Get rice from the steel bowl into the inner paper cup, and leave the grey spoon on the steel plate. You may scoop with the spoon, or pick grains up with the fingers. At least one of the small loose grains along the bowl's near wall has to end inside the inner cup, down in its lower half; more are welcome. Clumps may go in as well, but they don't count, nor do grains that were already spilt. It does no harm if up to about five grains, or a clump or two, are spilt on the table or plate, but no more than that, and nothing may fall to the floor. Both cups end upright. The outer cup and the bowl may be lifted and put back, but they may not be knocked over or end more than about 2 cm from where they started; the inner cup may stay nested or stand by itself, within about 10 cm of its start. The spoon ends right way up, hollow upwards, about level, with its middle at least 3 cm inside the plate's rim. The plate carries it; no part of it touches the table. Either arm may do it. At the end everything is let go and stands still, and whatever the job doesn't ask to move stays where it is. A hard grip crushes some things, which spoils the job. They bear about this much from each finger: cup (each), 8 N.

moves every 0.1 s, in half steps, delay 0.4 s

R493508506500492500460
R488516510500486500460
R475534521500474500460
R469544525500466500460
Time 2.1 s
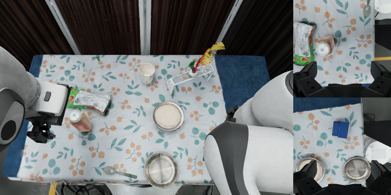C567 R558652278498600498488498401085e548564161 L437649293500600500490500401085e423564175

R466548530500464500460
R468546529500462500464
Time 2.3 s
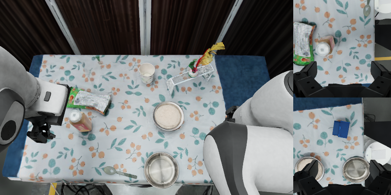C567 R557652278498600498492498400076e548564162 L437649293500600500490500401085e423564175

R467546531502462501473
R466546528502462501483
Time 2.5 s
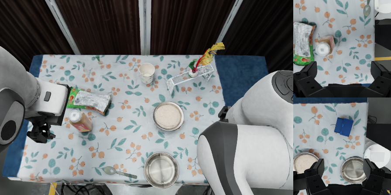C567 R555656280499600498503498400058e550562165 L437649293500600500490500401085e423564175

R466546528500462500492
R466546528500462500500
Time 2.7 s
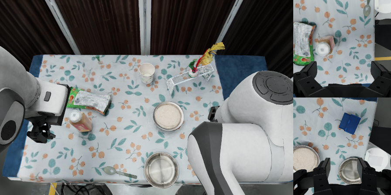C567 R551661283499600498517498401039e551561170 L437649293500600500490500401085e423564175

R467546532500462500500
R467546531500462500500
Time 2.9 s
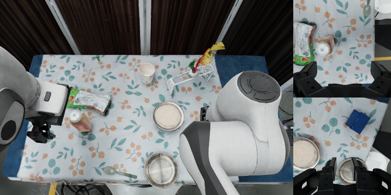C567 R547666286499600498531499405020e552559175 L437649293500600500490500401085e423564175

R467546531500462500500
R467544531501464503500
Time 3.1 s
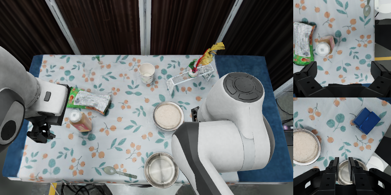C567 R543670288499600498544499410016e553558181 L437649293500600500490500401085e423564175

R467546531501464503500
R466546530500462500500
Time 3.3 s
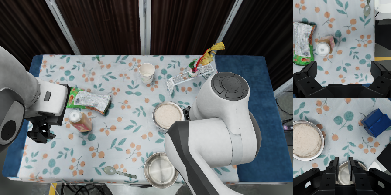C567 R540675291500600498557499418016e553557187 L437649293500600500490500401085e423564175

R466546530500462500500
R466546530500462500500
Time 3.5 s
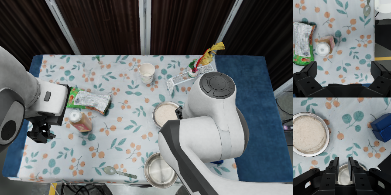C567 R536680294500600498568499427016e552556194 L437649293500600500490500401085e423564175

R471546528500466500500
R475542523500472500500
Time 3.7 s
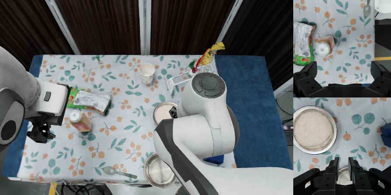C567 R533684297500600499578499437016e551556201 L437649293500600500490500401085e423564175

R480534518500476500500
R492516510500488500500
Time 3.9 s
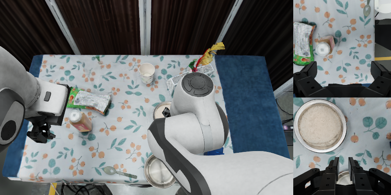C567 R529689300500600499586499449016e549557207 L437649293500600500490500401085e423564175

R495514507500492500500
R496518505500490500500
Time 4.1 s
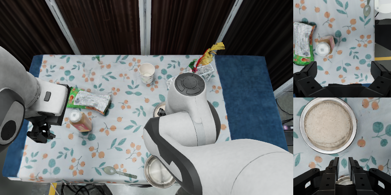C567 R526694302500600499592499460016e547558213 L437649293500600500490500401085e423564175

R494524504500490500500
R496522505500492500500
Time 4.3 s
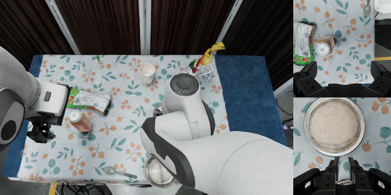C567 R525697304500600499594499467016e546559217 L437649293500600500490500401085e423564175

R496514505502494501500
R496514505500494500500
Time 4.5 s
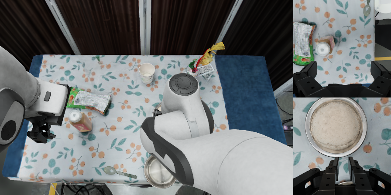C567 R524698304500600499595499470016e546559218 L437649293500600500490500401085e423564175

R497516503500494500500
R496518505500494500500
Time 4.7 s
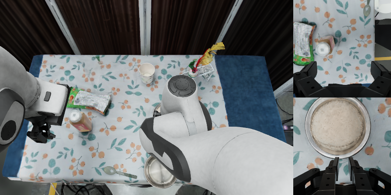C567 R524701304500600498596499473016e545560221 L437649293500600500490500401085e423564175

R499510504
R499504502
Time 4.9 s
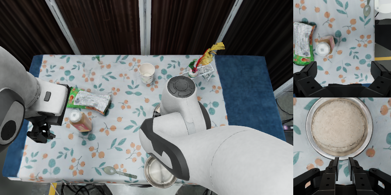C567 R523702305500600499597499475016e545561222 L437649293500600500490500401085e423564175

hold
hold
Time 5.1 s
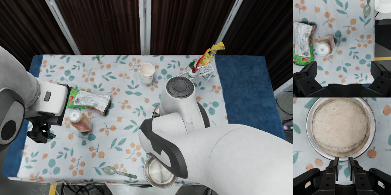C567 R523703305500600499597499477016e545561223 L437649293500600500490500401085e423564175

hold
hold
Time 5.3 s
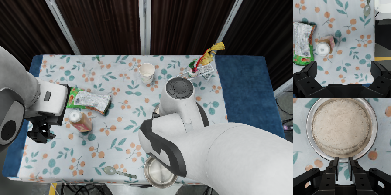C567 R523704305500600499598499478016e544561224 L437649293500600500490500401085e423564175

R502510507
R501520513503498499500
R502530522504498500500
R501530522506500500500
R502524518
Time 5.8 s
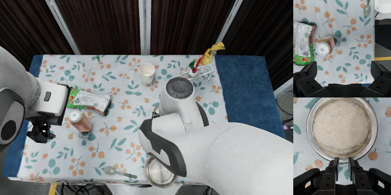C567 R523704305500600499598499478016e544562225 L437649293500600500490500401085e423564175

R501518515
R501514513503500499500
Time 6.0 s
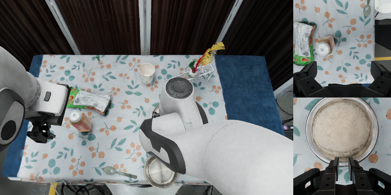C567 R523706307501600500598499479016e544563227 L437649293500600500490500401085e423564175

R501512513
R503514510
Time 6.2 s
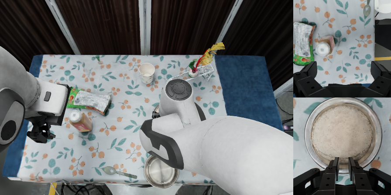C567 R523709309500600502598500479016e543564230 L437649293500600500490500401085e423564175

R501514509503502499500
R500514511
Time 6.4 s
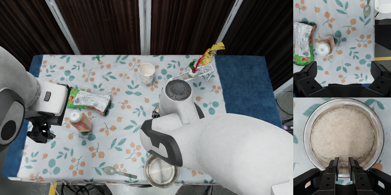C567 R523711310500600502598500479016e543565232 L437649293500600500490500401085e423564175

R500510506
R500504504
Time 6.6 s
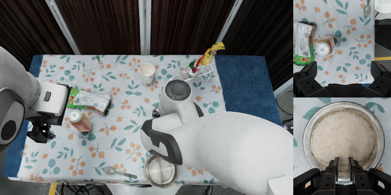C567 R523712311501600503598500479016e543566233 L437649293500600500490500401085e423564175

hold
hold
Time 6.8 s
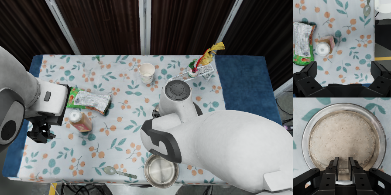C567 R524713312501600504598500478016e542566234 L437649293500600500490500401085e423564175

hold
hold
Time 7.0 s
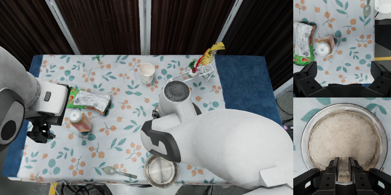C567 R523714312501600504598500478016e542567235 L437649293500600500490500401085e423564175

R500502500
R500504500
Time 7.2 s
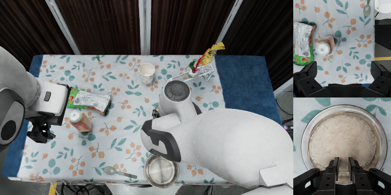C567 R524714312501600504598500478016e542567235 L437649293500600500490500401085e423564175

R500506500
R499506502
R499506502
R499506502
R500506500
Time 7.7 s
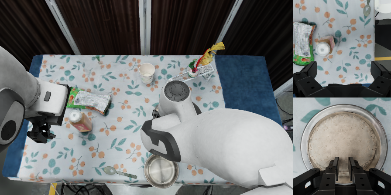C567 R524715312501600504598500478016e542567236 L437649293500600500490500401085e423564175

R500508500
R500510500
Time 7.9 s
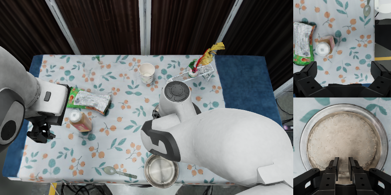C567 R524715312501600504598500478016e542567236 L437649293500600500490500401085e423564175

R500500500
hold
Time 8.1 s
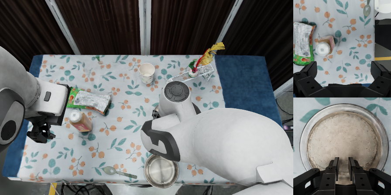C567 R524715312501600504598500478016e542567236 L437649293500600500490500401085e423564175

R500498500
hold
R498498493
R499498487
R497498484
R497500484
R496500488
R499498491
R500498494
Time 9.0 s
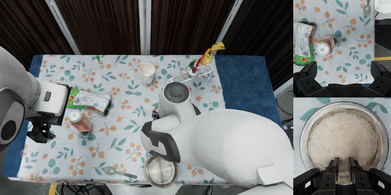C567 R523715311501600504598500478016e542567236 L437649293500600500490500401085e423564175

hold
hold
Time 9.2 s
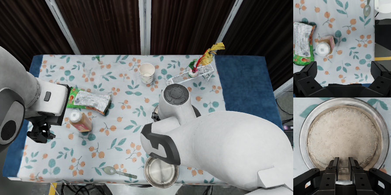C567 R523715310501600504598500478016e542567235 L437649293500600500490500401085e423564175

hold
R501500498
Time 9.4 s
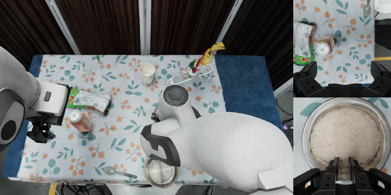C567 R523715309501600504598500478016e542567235 L437649293500600500490500401085e423564175

R501502498
hold
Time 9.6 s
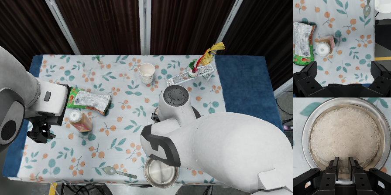C567 R523715309501600504598500478016e542566234 L437649293500600500490500401085e423564175

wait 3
R500502500502500501484
R500504500502500501484
R500504500500500500487
R500502500500500500490
R500502500500500500490
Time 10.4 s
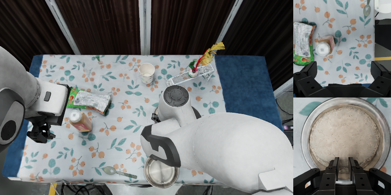C567 R523715309501600504598500478014e542566234 L437649293500600500490500401085e423564175

R500502500500500500490
hold
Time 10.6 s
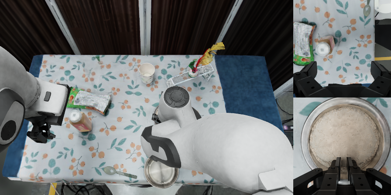C567 R523715309501600505598500478010e542566234 L437649293500600500490500401085e423564175

R500482500500496500490
R500460500498492499490
R496420511498486499490
R492392521498482499490
R481404553497478501491
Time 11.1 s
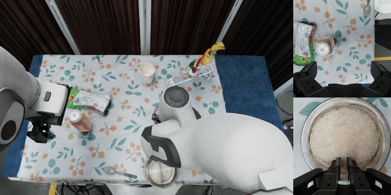C567 R523715309501600505598500479010e542566234 L437649293500600500490500401085e423564175

R472430577496474500490
R470470587496478500490
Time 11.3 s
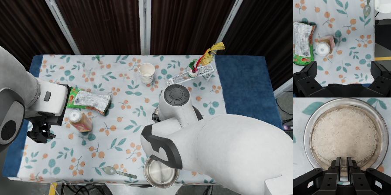C567 R523711309501600504598499483010e543565231 L437649293500600500490500401085e423564175

R473490578496484500490
R476496566497486501490
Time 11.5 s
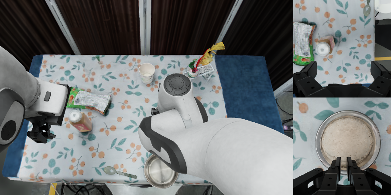C567 R522700312502600504599499490010e544562225 L437649293500600500490500401085e423564175

R482492544499490502490
R481490546499490502490
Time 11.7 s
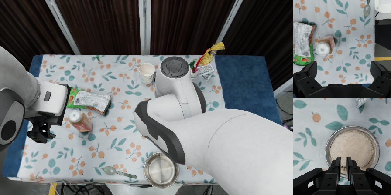C567 R519694321501600503600499499010e544563227 L437649293500600500490500401085e423564175

R480494554499488502490
R473496573497488501490
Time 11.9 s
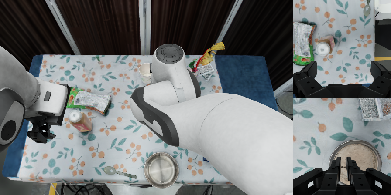C567 R517694328501600502600499505010e543565232 L437649293500600500490500401085e423564175

R481498551497492501490
R483494547498490499490
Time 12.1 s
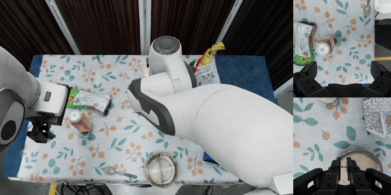C567 R515693333501600502600499508010e542567236 L437649293500600500490500401085e423564175

R481490553500486500490
R473492573498486499490
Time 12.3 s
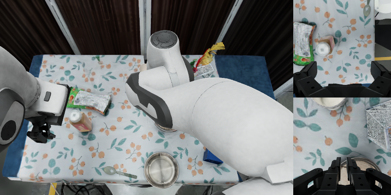C567 R513693339501600502599499513010e541570240 L437649293500600500490500401085e423564175

R483498551497492501490
R486496544498492499490
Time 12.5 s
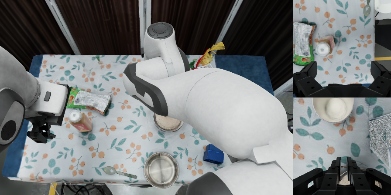C567 R511694344501600501599499516010e540573245 L437649293500600500490500401085e423564175

R485494541500490500490
R480494548500490500490
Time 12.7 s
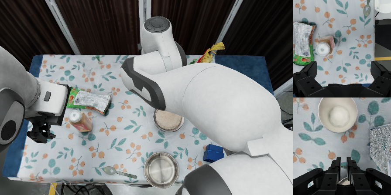C567 R509693350501600501598499521010e539576248 L437649293500600500490500401085e423564175

R483498541499492502490
R489496530499494502490
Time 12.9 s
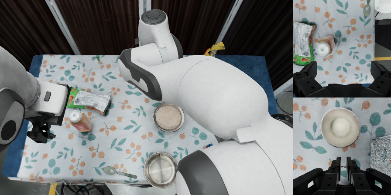C567 R507694355501600500597499524010e539580252 L437649293500600500490500401085e423564175

R491492518
R493496514500496500490
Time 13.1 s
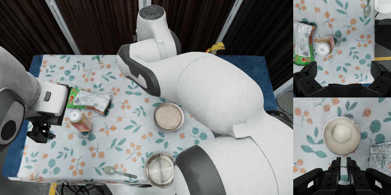C567 R506694359501600500596499527010e538583255 L437649293500600500490500401085e423564175

R493498514500494500490
R492500516500494500493
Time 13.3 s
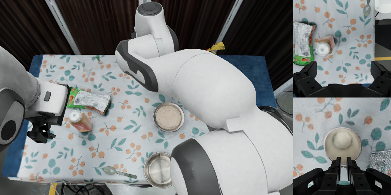C567 R505695363501600499596500529010e538586258 L437649293500600500490500401085e423564175

R493500514
R493500512500496500500
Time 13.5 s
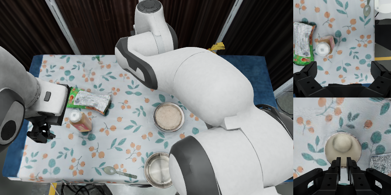C567 R504695365500600499595500530008e537587259 L437649293500600500490500401085e423564175

R493498512
R494496511
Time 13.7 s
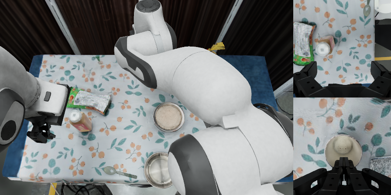C567 R504696366501600499595500532001e537589260 L437649293500600500490500401085e423564175

R496494505
R497492501
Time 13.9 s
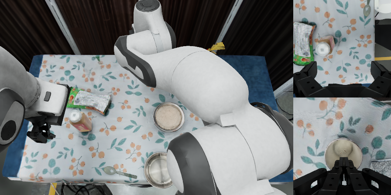C567 R503696367501600499594500533001e537590261 L437649293500600500490500401085e423564175

R497492501
R497492501
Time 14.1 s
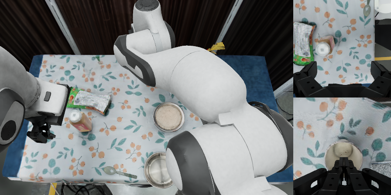C567 R503697368501600499594500534001e537591262 L437649293500600500490500401085e423564175

R497492501
R498494499
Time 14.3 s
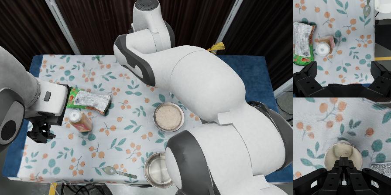C567 R503697369501600499594500534001e536592262 L437649293500600500490500401085e423564175

hold
hold
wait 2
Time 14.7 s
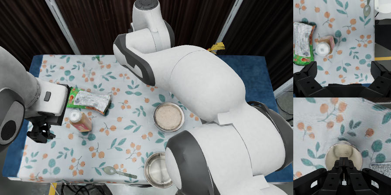C567 R502696369501600499594500534001e536592262 L437649293500600500490500401085e423564175

R496482488498494499527
R494466476498488499527
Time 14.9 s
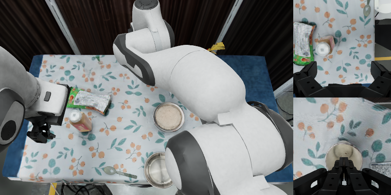C567 R502696369501600499594500534001e536592262 L437649293500600500490500401085e423564175

R486466452499484497524
R483480436499484497515
R480496427497484497506
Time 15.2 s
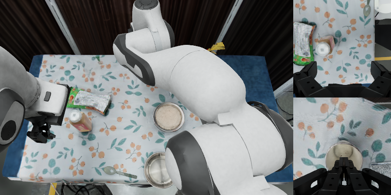C567 R502696369501600499594500535003e536591261 L437649293500600500490500401085e423564175

R488496457498490499500
R489496460501490498500
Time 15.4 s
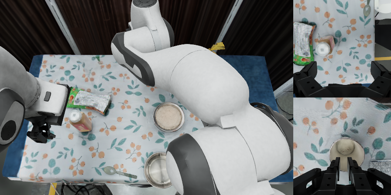C567 R501692366501600498592500540017e537588259 L437649293500600500490500401085e423564175

R486500450501488498500
R478504426499486497500
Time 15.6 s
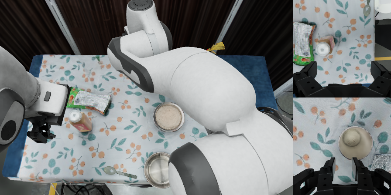C567 R499690358503600497589499545028e537584255 L437649293500600500490500401085e423564175

R485498448500490500500
R489498455500490500500
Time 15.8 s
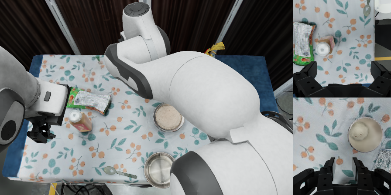C567 R498690354503600496587499549028e537580252 L437649293500600500490500401085e423564175

R487502448498488499500
R478502428499486497500
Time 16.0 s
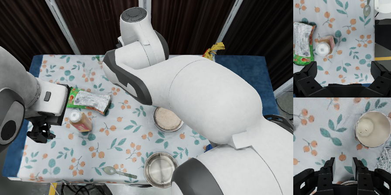C567 R496690347504600496585498553028e537578249 L437649293500600500490500401085e423564175

R485498450501490498500
R489498453501490498500
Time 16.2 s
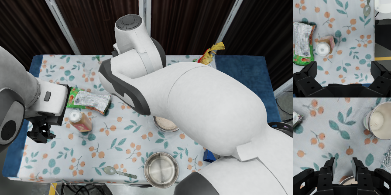C567 R494690342505600496583498556028e537575246 L437649293500600500490500401085e423564175

R487502448498488499500
R477500430499486497500
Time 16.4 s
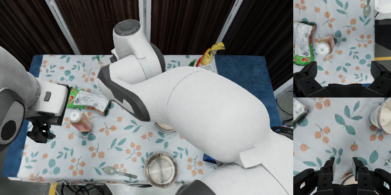C567 R493690336505600495580499560028e537573243 L437649293500600500490500401085e423564175

R482498451501490498500
R487498455500490500500
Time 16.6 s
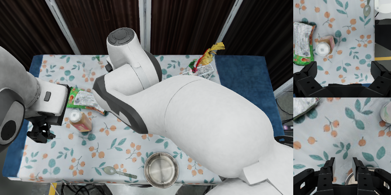C567 R491690330506600495577498564028e537570239 L437649293500600500490500401085e423564175

R487502448500488500500
R480502428498486499500
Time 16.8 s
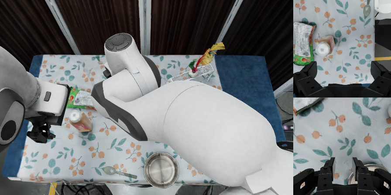C567 R489690324507600495574498567028e537569237 L437649293500600500490500401085e423564175

R483498449501490498500
R484498456500490500500
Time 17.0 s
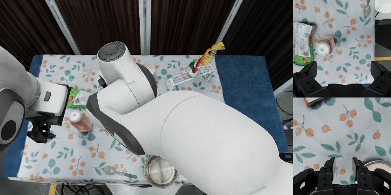C567 R488689318508600495571498570028e537567233 L437649293500600500490500401085e423564175

R485500450498488499500
R478500428499486497500
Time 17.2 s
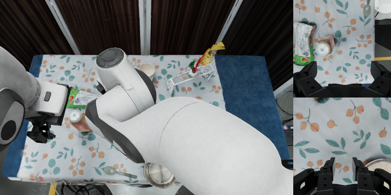C567 R486690312509599495568498574028e537565230 L437649293500600500490500401085e423564175

R483498449501490498500
R487498455500492500500
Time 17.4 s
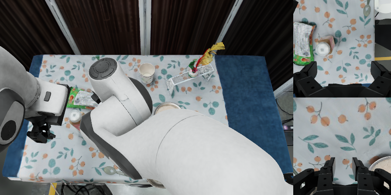C567 R484690307510599495565498576028e537564227 L437649293500600500490500401085e423564175

R487502448498488499500
R478500428498486499500
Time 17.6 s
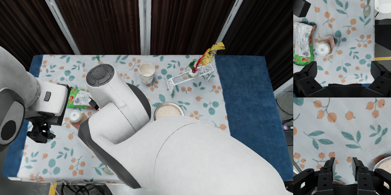C567 R483690300511599494561498580028e537563224 L437649293500600500490500401085e423564175

R481496448500490500500
R485500454500490500500
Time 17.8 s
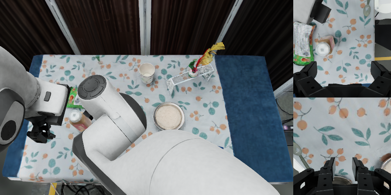C567 R481690295512599495558497582028e537561221 L437649293500600500490500401085e423564175

R485506450498488499500
R478510428499484497500
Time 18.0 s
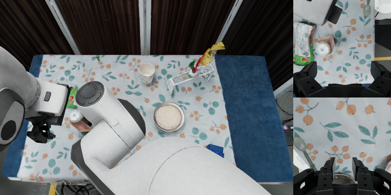C567 R479690289512599494553498585028e537561218 L437649293500600500490500401085e423564175

R483502449500490500500
R493518461498490499500
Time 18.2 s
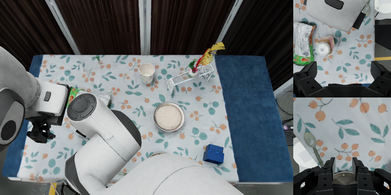C567 R478689283513599495550498587028e537560214 L437649293500600500490500401085e423564175

R495536462496484499500
R491546450499482497500
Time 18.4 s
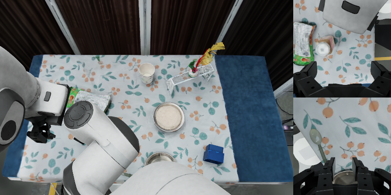C567 R476691277514599494545499589028e537559212 L437649293500600500490500401085e423564175

R488532464501488498500
R497526486500492500500
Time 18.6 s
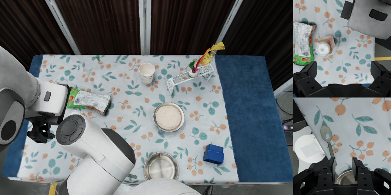C567 R475691272515599495542498591028e536559210 L437649293500600500490500401085e423564175

R501530498500492500500
R503534499500494500500
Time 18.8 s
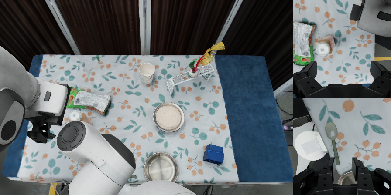C567 R474695267516599494536500593028e536559210 L437649293500600500490500401085e423564175

R501526498500496500500
R497516501
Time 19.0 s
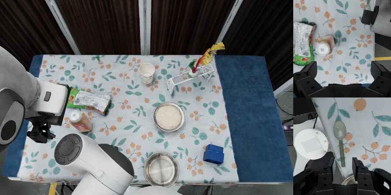C567 R474698263517598495532499595028e535559211 L437649293500600500490500401085e423564175

R500516500500496500500
R500518500
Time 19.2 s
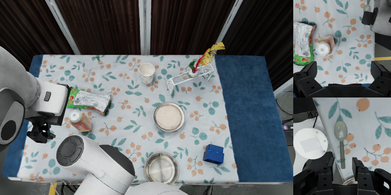C567 R474701263517598495529500596028e534560213 L437649293500600500490500401085e423564175

R498516499500496500500
R497514501
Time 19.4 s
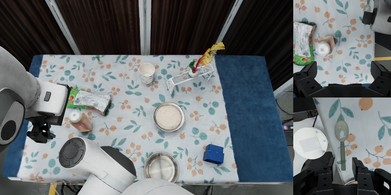C567 R474704262517598495528500596028e533561215 L437649293500600500490500401085e423564175

R497512501
R497508501
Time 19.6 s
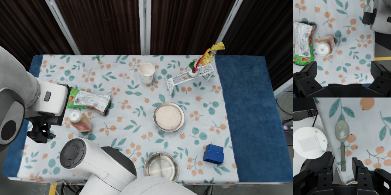C567 R475705262518598495527500596028e533561216 L437649293500600500490500401085e423564175

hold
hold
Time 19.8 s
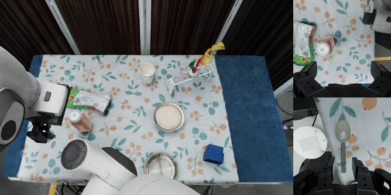C567 R475707262518598495526500597028e532561217 L437649293500600500490500401085e423564175

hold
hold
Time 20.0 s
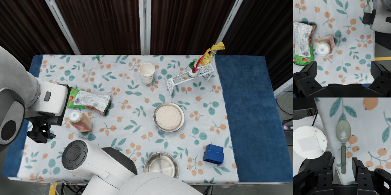C567 R475708262518598495525500597028e532562218 L437649293500600500490500401085e423564175

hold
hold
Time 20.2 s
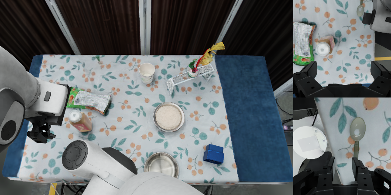C567 R475708262518598495525500597028e532562218 L437649293500600500490500401085e423564175

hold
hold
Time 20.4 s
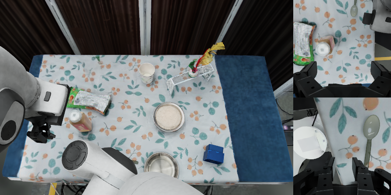C567 R475708262518598495525500597028e532562218 L437649293500600500490500401085e423564175

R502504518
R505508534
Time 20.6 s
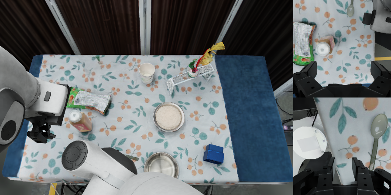C567 R475708262518598496525500597028e532562218 L437649293500600500490500401085e423564175

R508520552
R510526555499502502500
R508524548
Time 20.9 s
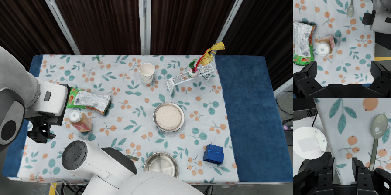C567 R475708262518598496525500597028e532562219 L437649293500600500490500401085e423564175

R503514531
R503516516
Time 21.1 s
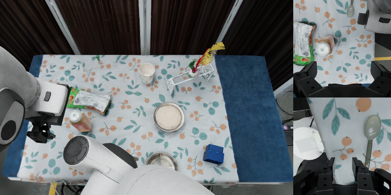C567 R475709266518598496526500597028e531563221 L437649293500600500490500401085e423564175

R503520510
R505524510
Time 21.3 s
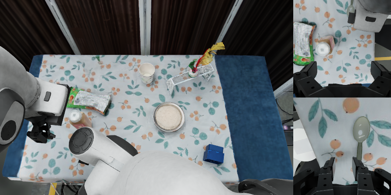C567 R476712272517598495527500596028e531565226 L437649293500600500490500401085e423564175

R503516510
R502510507
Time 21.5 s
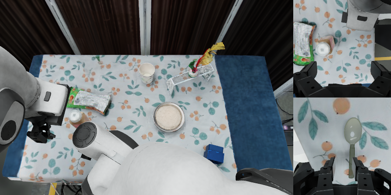C567 R477713275517598495527500596028e530566229 L437649293500600500490500401085e423564175

R502510507
R502514507501502503500
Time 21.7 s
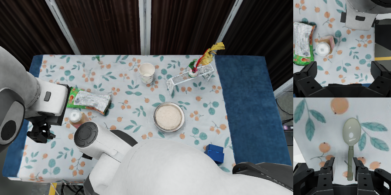C567 R477716276517598495526500596028e530567231 L437649293500600500490500401085e423564175

R502514507
R501510503
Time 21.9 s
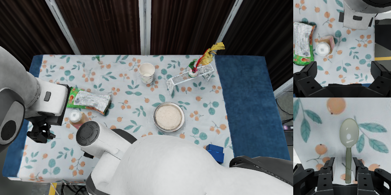C567 R478717277517598495526500596028e529568232 L437649293500600500490500401085e423564175

hold
hold
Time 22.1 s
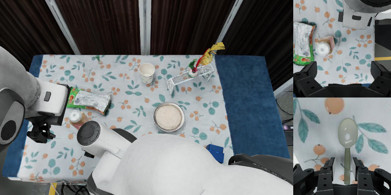C567 R478719277517598495527500596028e529569233 L437649293500600500490500401085e423564175

hold
hold
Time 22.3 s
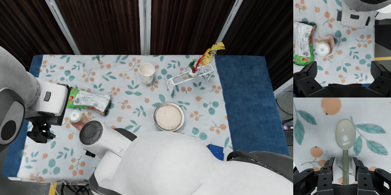C567 R478720278516599496527500596028e529569234 L437649293500600500490500401085e423564175

hold
R500498500500500500472
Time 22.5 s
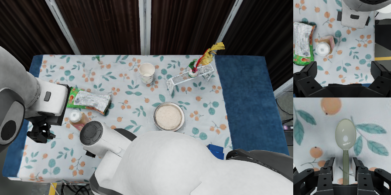C567 R478720278516599496527500596028e529570235 L437649293500600500490500401085e423564175

R502500501500500500472
R502500501500500500476
R500500500500500500485
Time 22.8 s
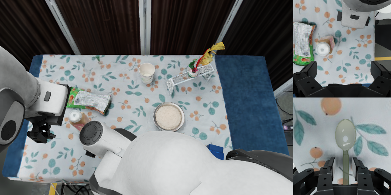C567 R478720278516599496527500596028e529570235 L437649293500600500490500401085e423564175

R500500500498500499492
R500500500498500499492
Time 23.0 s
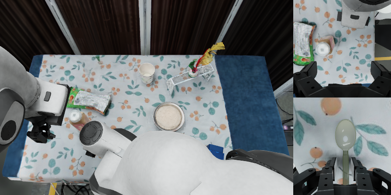C567 R478720278516599496527500596019e529570235 L437649293500600500490500401085e423564175

R500500500500500500492
hold
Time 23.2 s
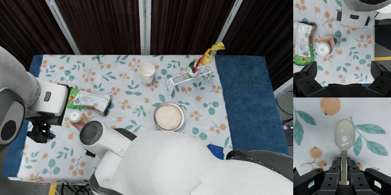C567 R478720278516599496527500596008e529570235 L437649293500600500490500401085e423564175

hold
R503480499
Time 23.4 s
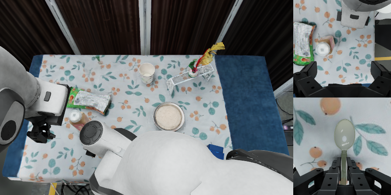C567 R478720278516599495527500596008e529570235 L437649293500600500490500401085e423564175

R505460498499500497492
R535456487498500495492
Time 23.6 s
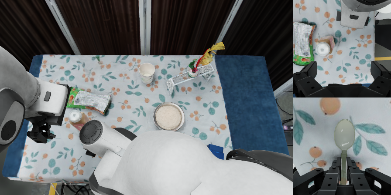C567 R478720278516599495527500596008e529570235 L437649293500600500490500401085e423564175

R557466478498500493492
R572480473
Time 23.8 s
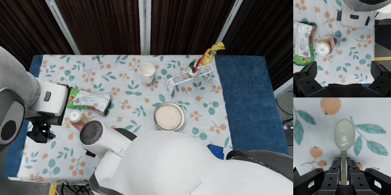C567 R478720278516599496527500596008e529569234 L437649293500600500490500401085e423564175

R540486485
R540488485499500497492
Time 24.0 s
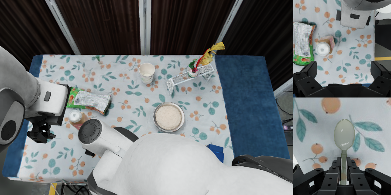C567 R479716278517598495527500596008e530567231 L437649293500600500490500401085e423564175

R550492480
R573490476498500495492
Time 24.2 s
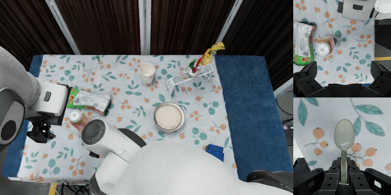C567 R486713275520598495527500596008e533565227 L437649293500600500490500401085e423564175

R550488485
R545492482499500497492
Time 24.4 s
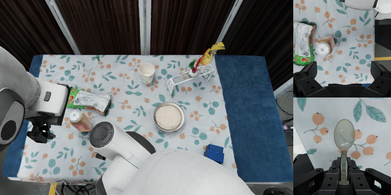C567 R490712274520598495527500596008e535563223 L437649293500600500490500401085e423564175

R549496482499500497492
R565494479500500496492
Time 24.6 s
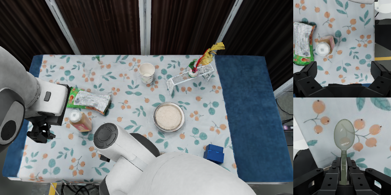C567 R496711272522597493528500596008e536561221 L437649293500600500490500401085e423564175

R550492485
R535498487501498498492
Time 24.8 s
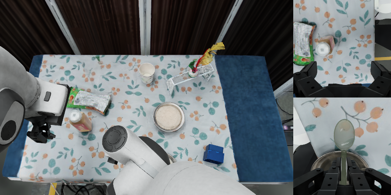C567 R501710270523597493527500596008e538560217 L437649293500600500490500401085e423564175

R529504490
R527506491499500497492
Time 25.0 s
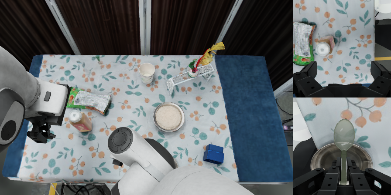C567 R507710268524597493528500596008e539559214 L437649293500600500490500401085e423564175

R523502496
R518500498
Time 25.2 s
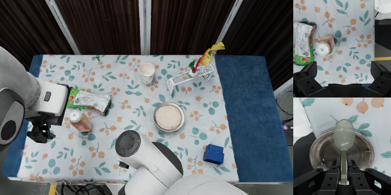C567 R512709266525596493527500596008e541558211 L437649293500600500490500401085e423564175

R516500497
R517502495
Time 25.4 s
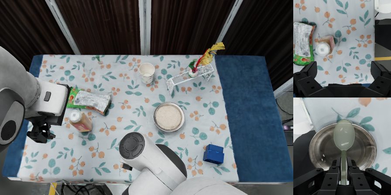C567 R515710265526596492527500596008e541558210 L437649293500600500490500401085e423564175

R515502495
R517500495501500498492
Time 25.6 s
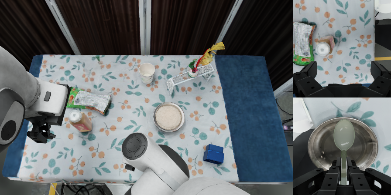C567 R517710265527596492527500596008e541558210 L437649293500600500490500401085e423564175

R509500499
R504498501
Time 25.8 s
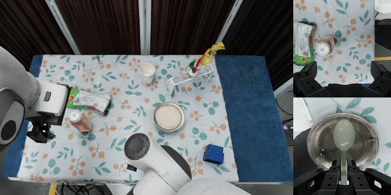C567 R518711264527596492527500596008e542558209 L437649293500600500490500401085e423564175

hold
hold
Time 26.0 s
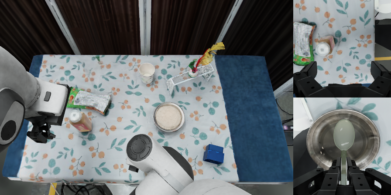C567 R520711263527596492527500596008e542558209 L437649293500600500490500401085e423564175

hold
R501510498
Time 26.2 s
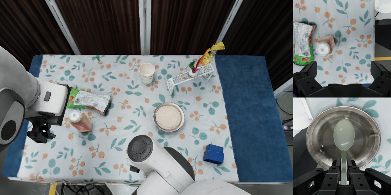C567 R520711263527596492527500596008e542558209 L437649293500600500490500401085e423564175

R501520498
R499526497
R499516502
R499508502
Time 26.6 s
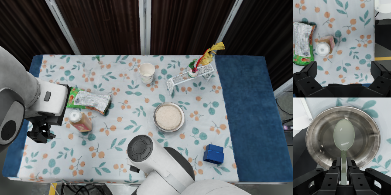C567 R520711263528596492527500596008e542558209 L437649293500600500490500401085e423564175

R500510500
R499516497
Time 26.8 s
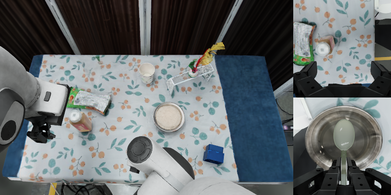C567 R520713263528596492527500596008e542558211 L437649293500600500490500401085e423564175

R498518499
R499514502
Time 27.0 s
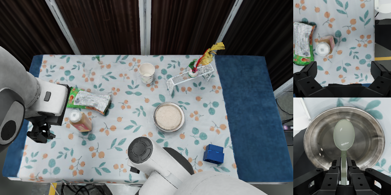C567 R520714263528596492527500596008e541559214 L437649293500600500490500401085e423564175

R499508502
R500504500
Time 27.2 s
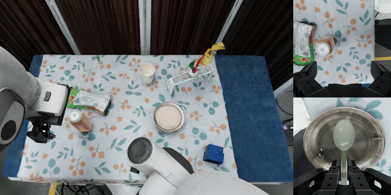C567 R520715263528596492527500596008e541559215 L437649293500600500490500401085e423564175

hold
hold
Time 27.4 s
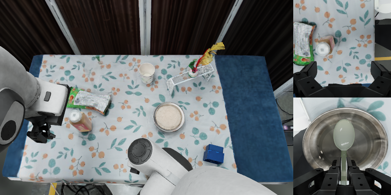C567 R520717263528596492527500596008e541560217 L437649293500600500490500401085e423564175

R500500500500500500520
R500500500500500500520
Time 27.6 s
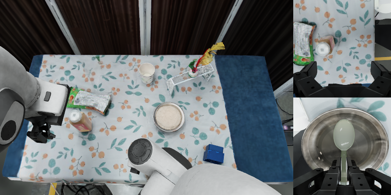C567 R520718263528596492527500596008e541560218 L437649293500600500490500401085e423564175

R500482500500500500519
R500466500500500500510
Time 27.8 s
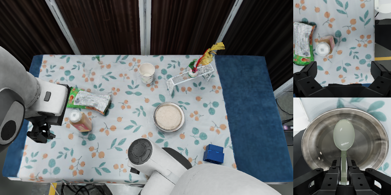C567 R520718263528596492527500596008e541560218 L437649293500600500490500401085e423564175

R500436500
R498424495
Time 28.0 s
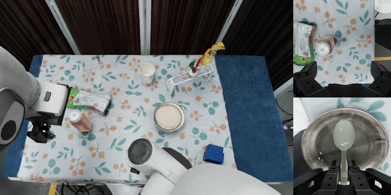C567 R520718263528596492527500596013e541560218 L437649293500600500490500401085e423564175

R498430495
R500446496
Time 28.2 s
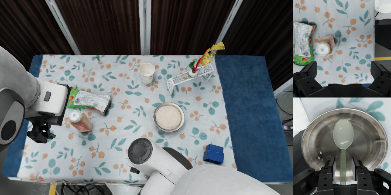C567 R520716263528596492528500596027e541559215 L437649293500600500490500401085e423564175

R501476496
R501492498
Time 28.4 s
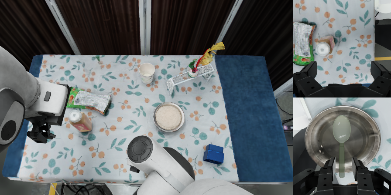C567 R520709263528596493528499596028e543558207 L437649293500600500490500401085e423564175

R499502497
R497502497
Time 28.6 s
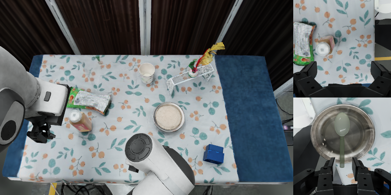C567 R520702263528596493527499596028e544557198 L437649293500600500490500401085e423564175

hold
hold
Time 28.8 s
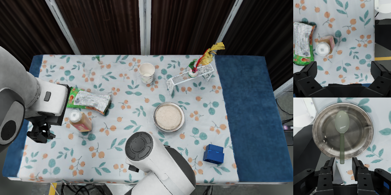C567 R520700263528596493528499596028e545556195 L437649293500600500490500401085e423564175

hold
hold
hold
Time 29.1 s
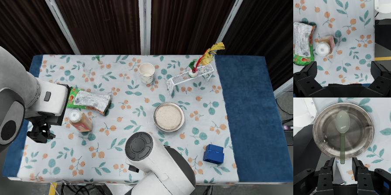C567 R520700263528596492527500596028e545556195 L437649293500600500490500401085e423564175

hold
hold
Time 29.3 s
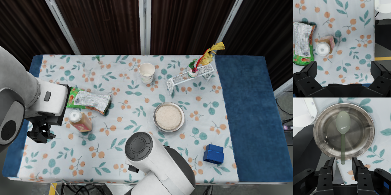C567 R520700263528596492527500596028e545556195 L437649293500600500490500401085e423564175

hold
hold
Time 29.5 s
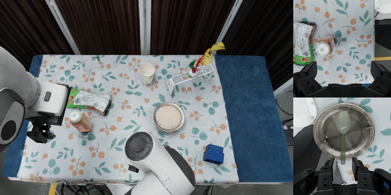C567 R520700263528596492527500596028e545556195 L437649293500600500490500401085e423564175

hold
hold
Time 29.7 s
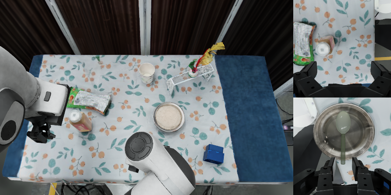C567 R520700263528596492527500596028e545556195 L437649293500600500490500401085e423564175

hold
hold
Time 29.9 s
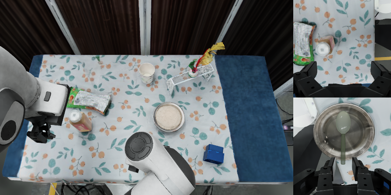C567 R520700263528596492527500596028e545556195 L437649293500600500490500401085e423564175

hold
hold
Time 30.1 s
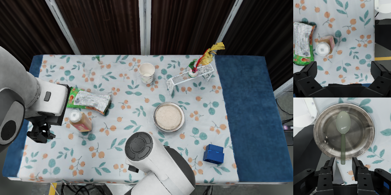C567 R520700263528596492527500596028e545556195 L437649293500600500490500401085e423564175

done
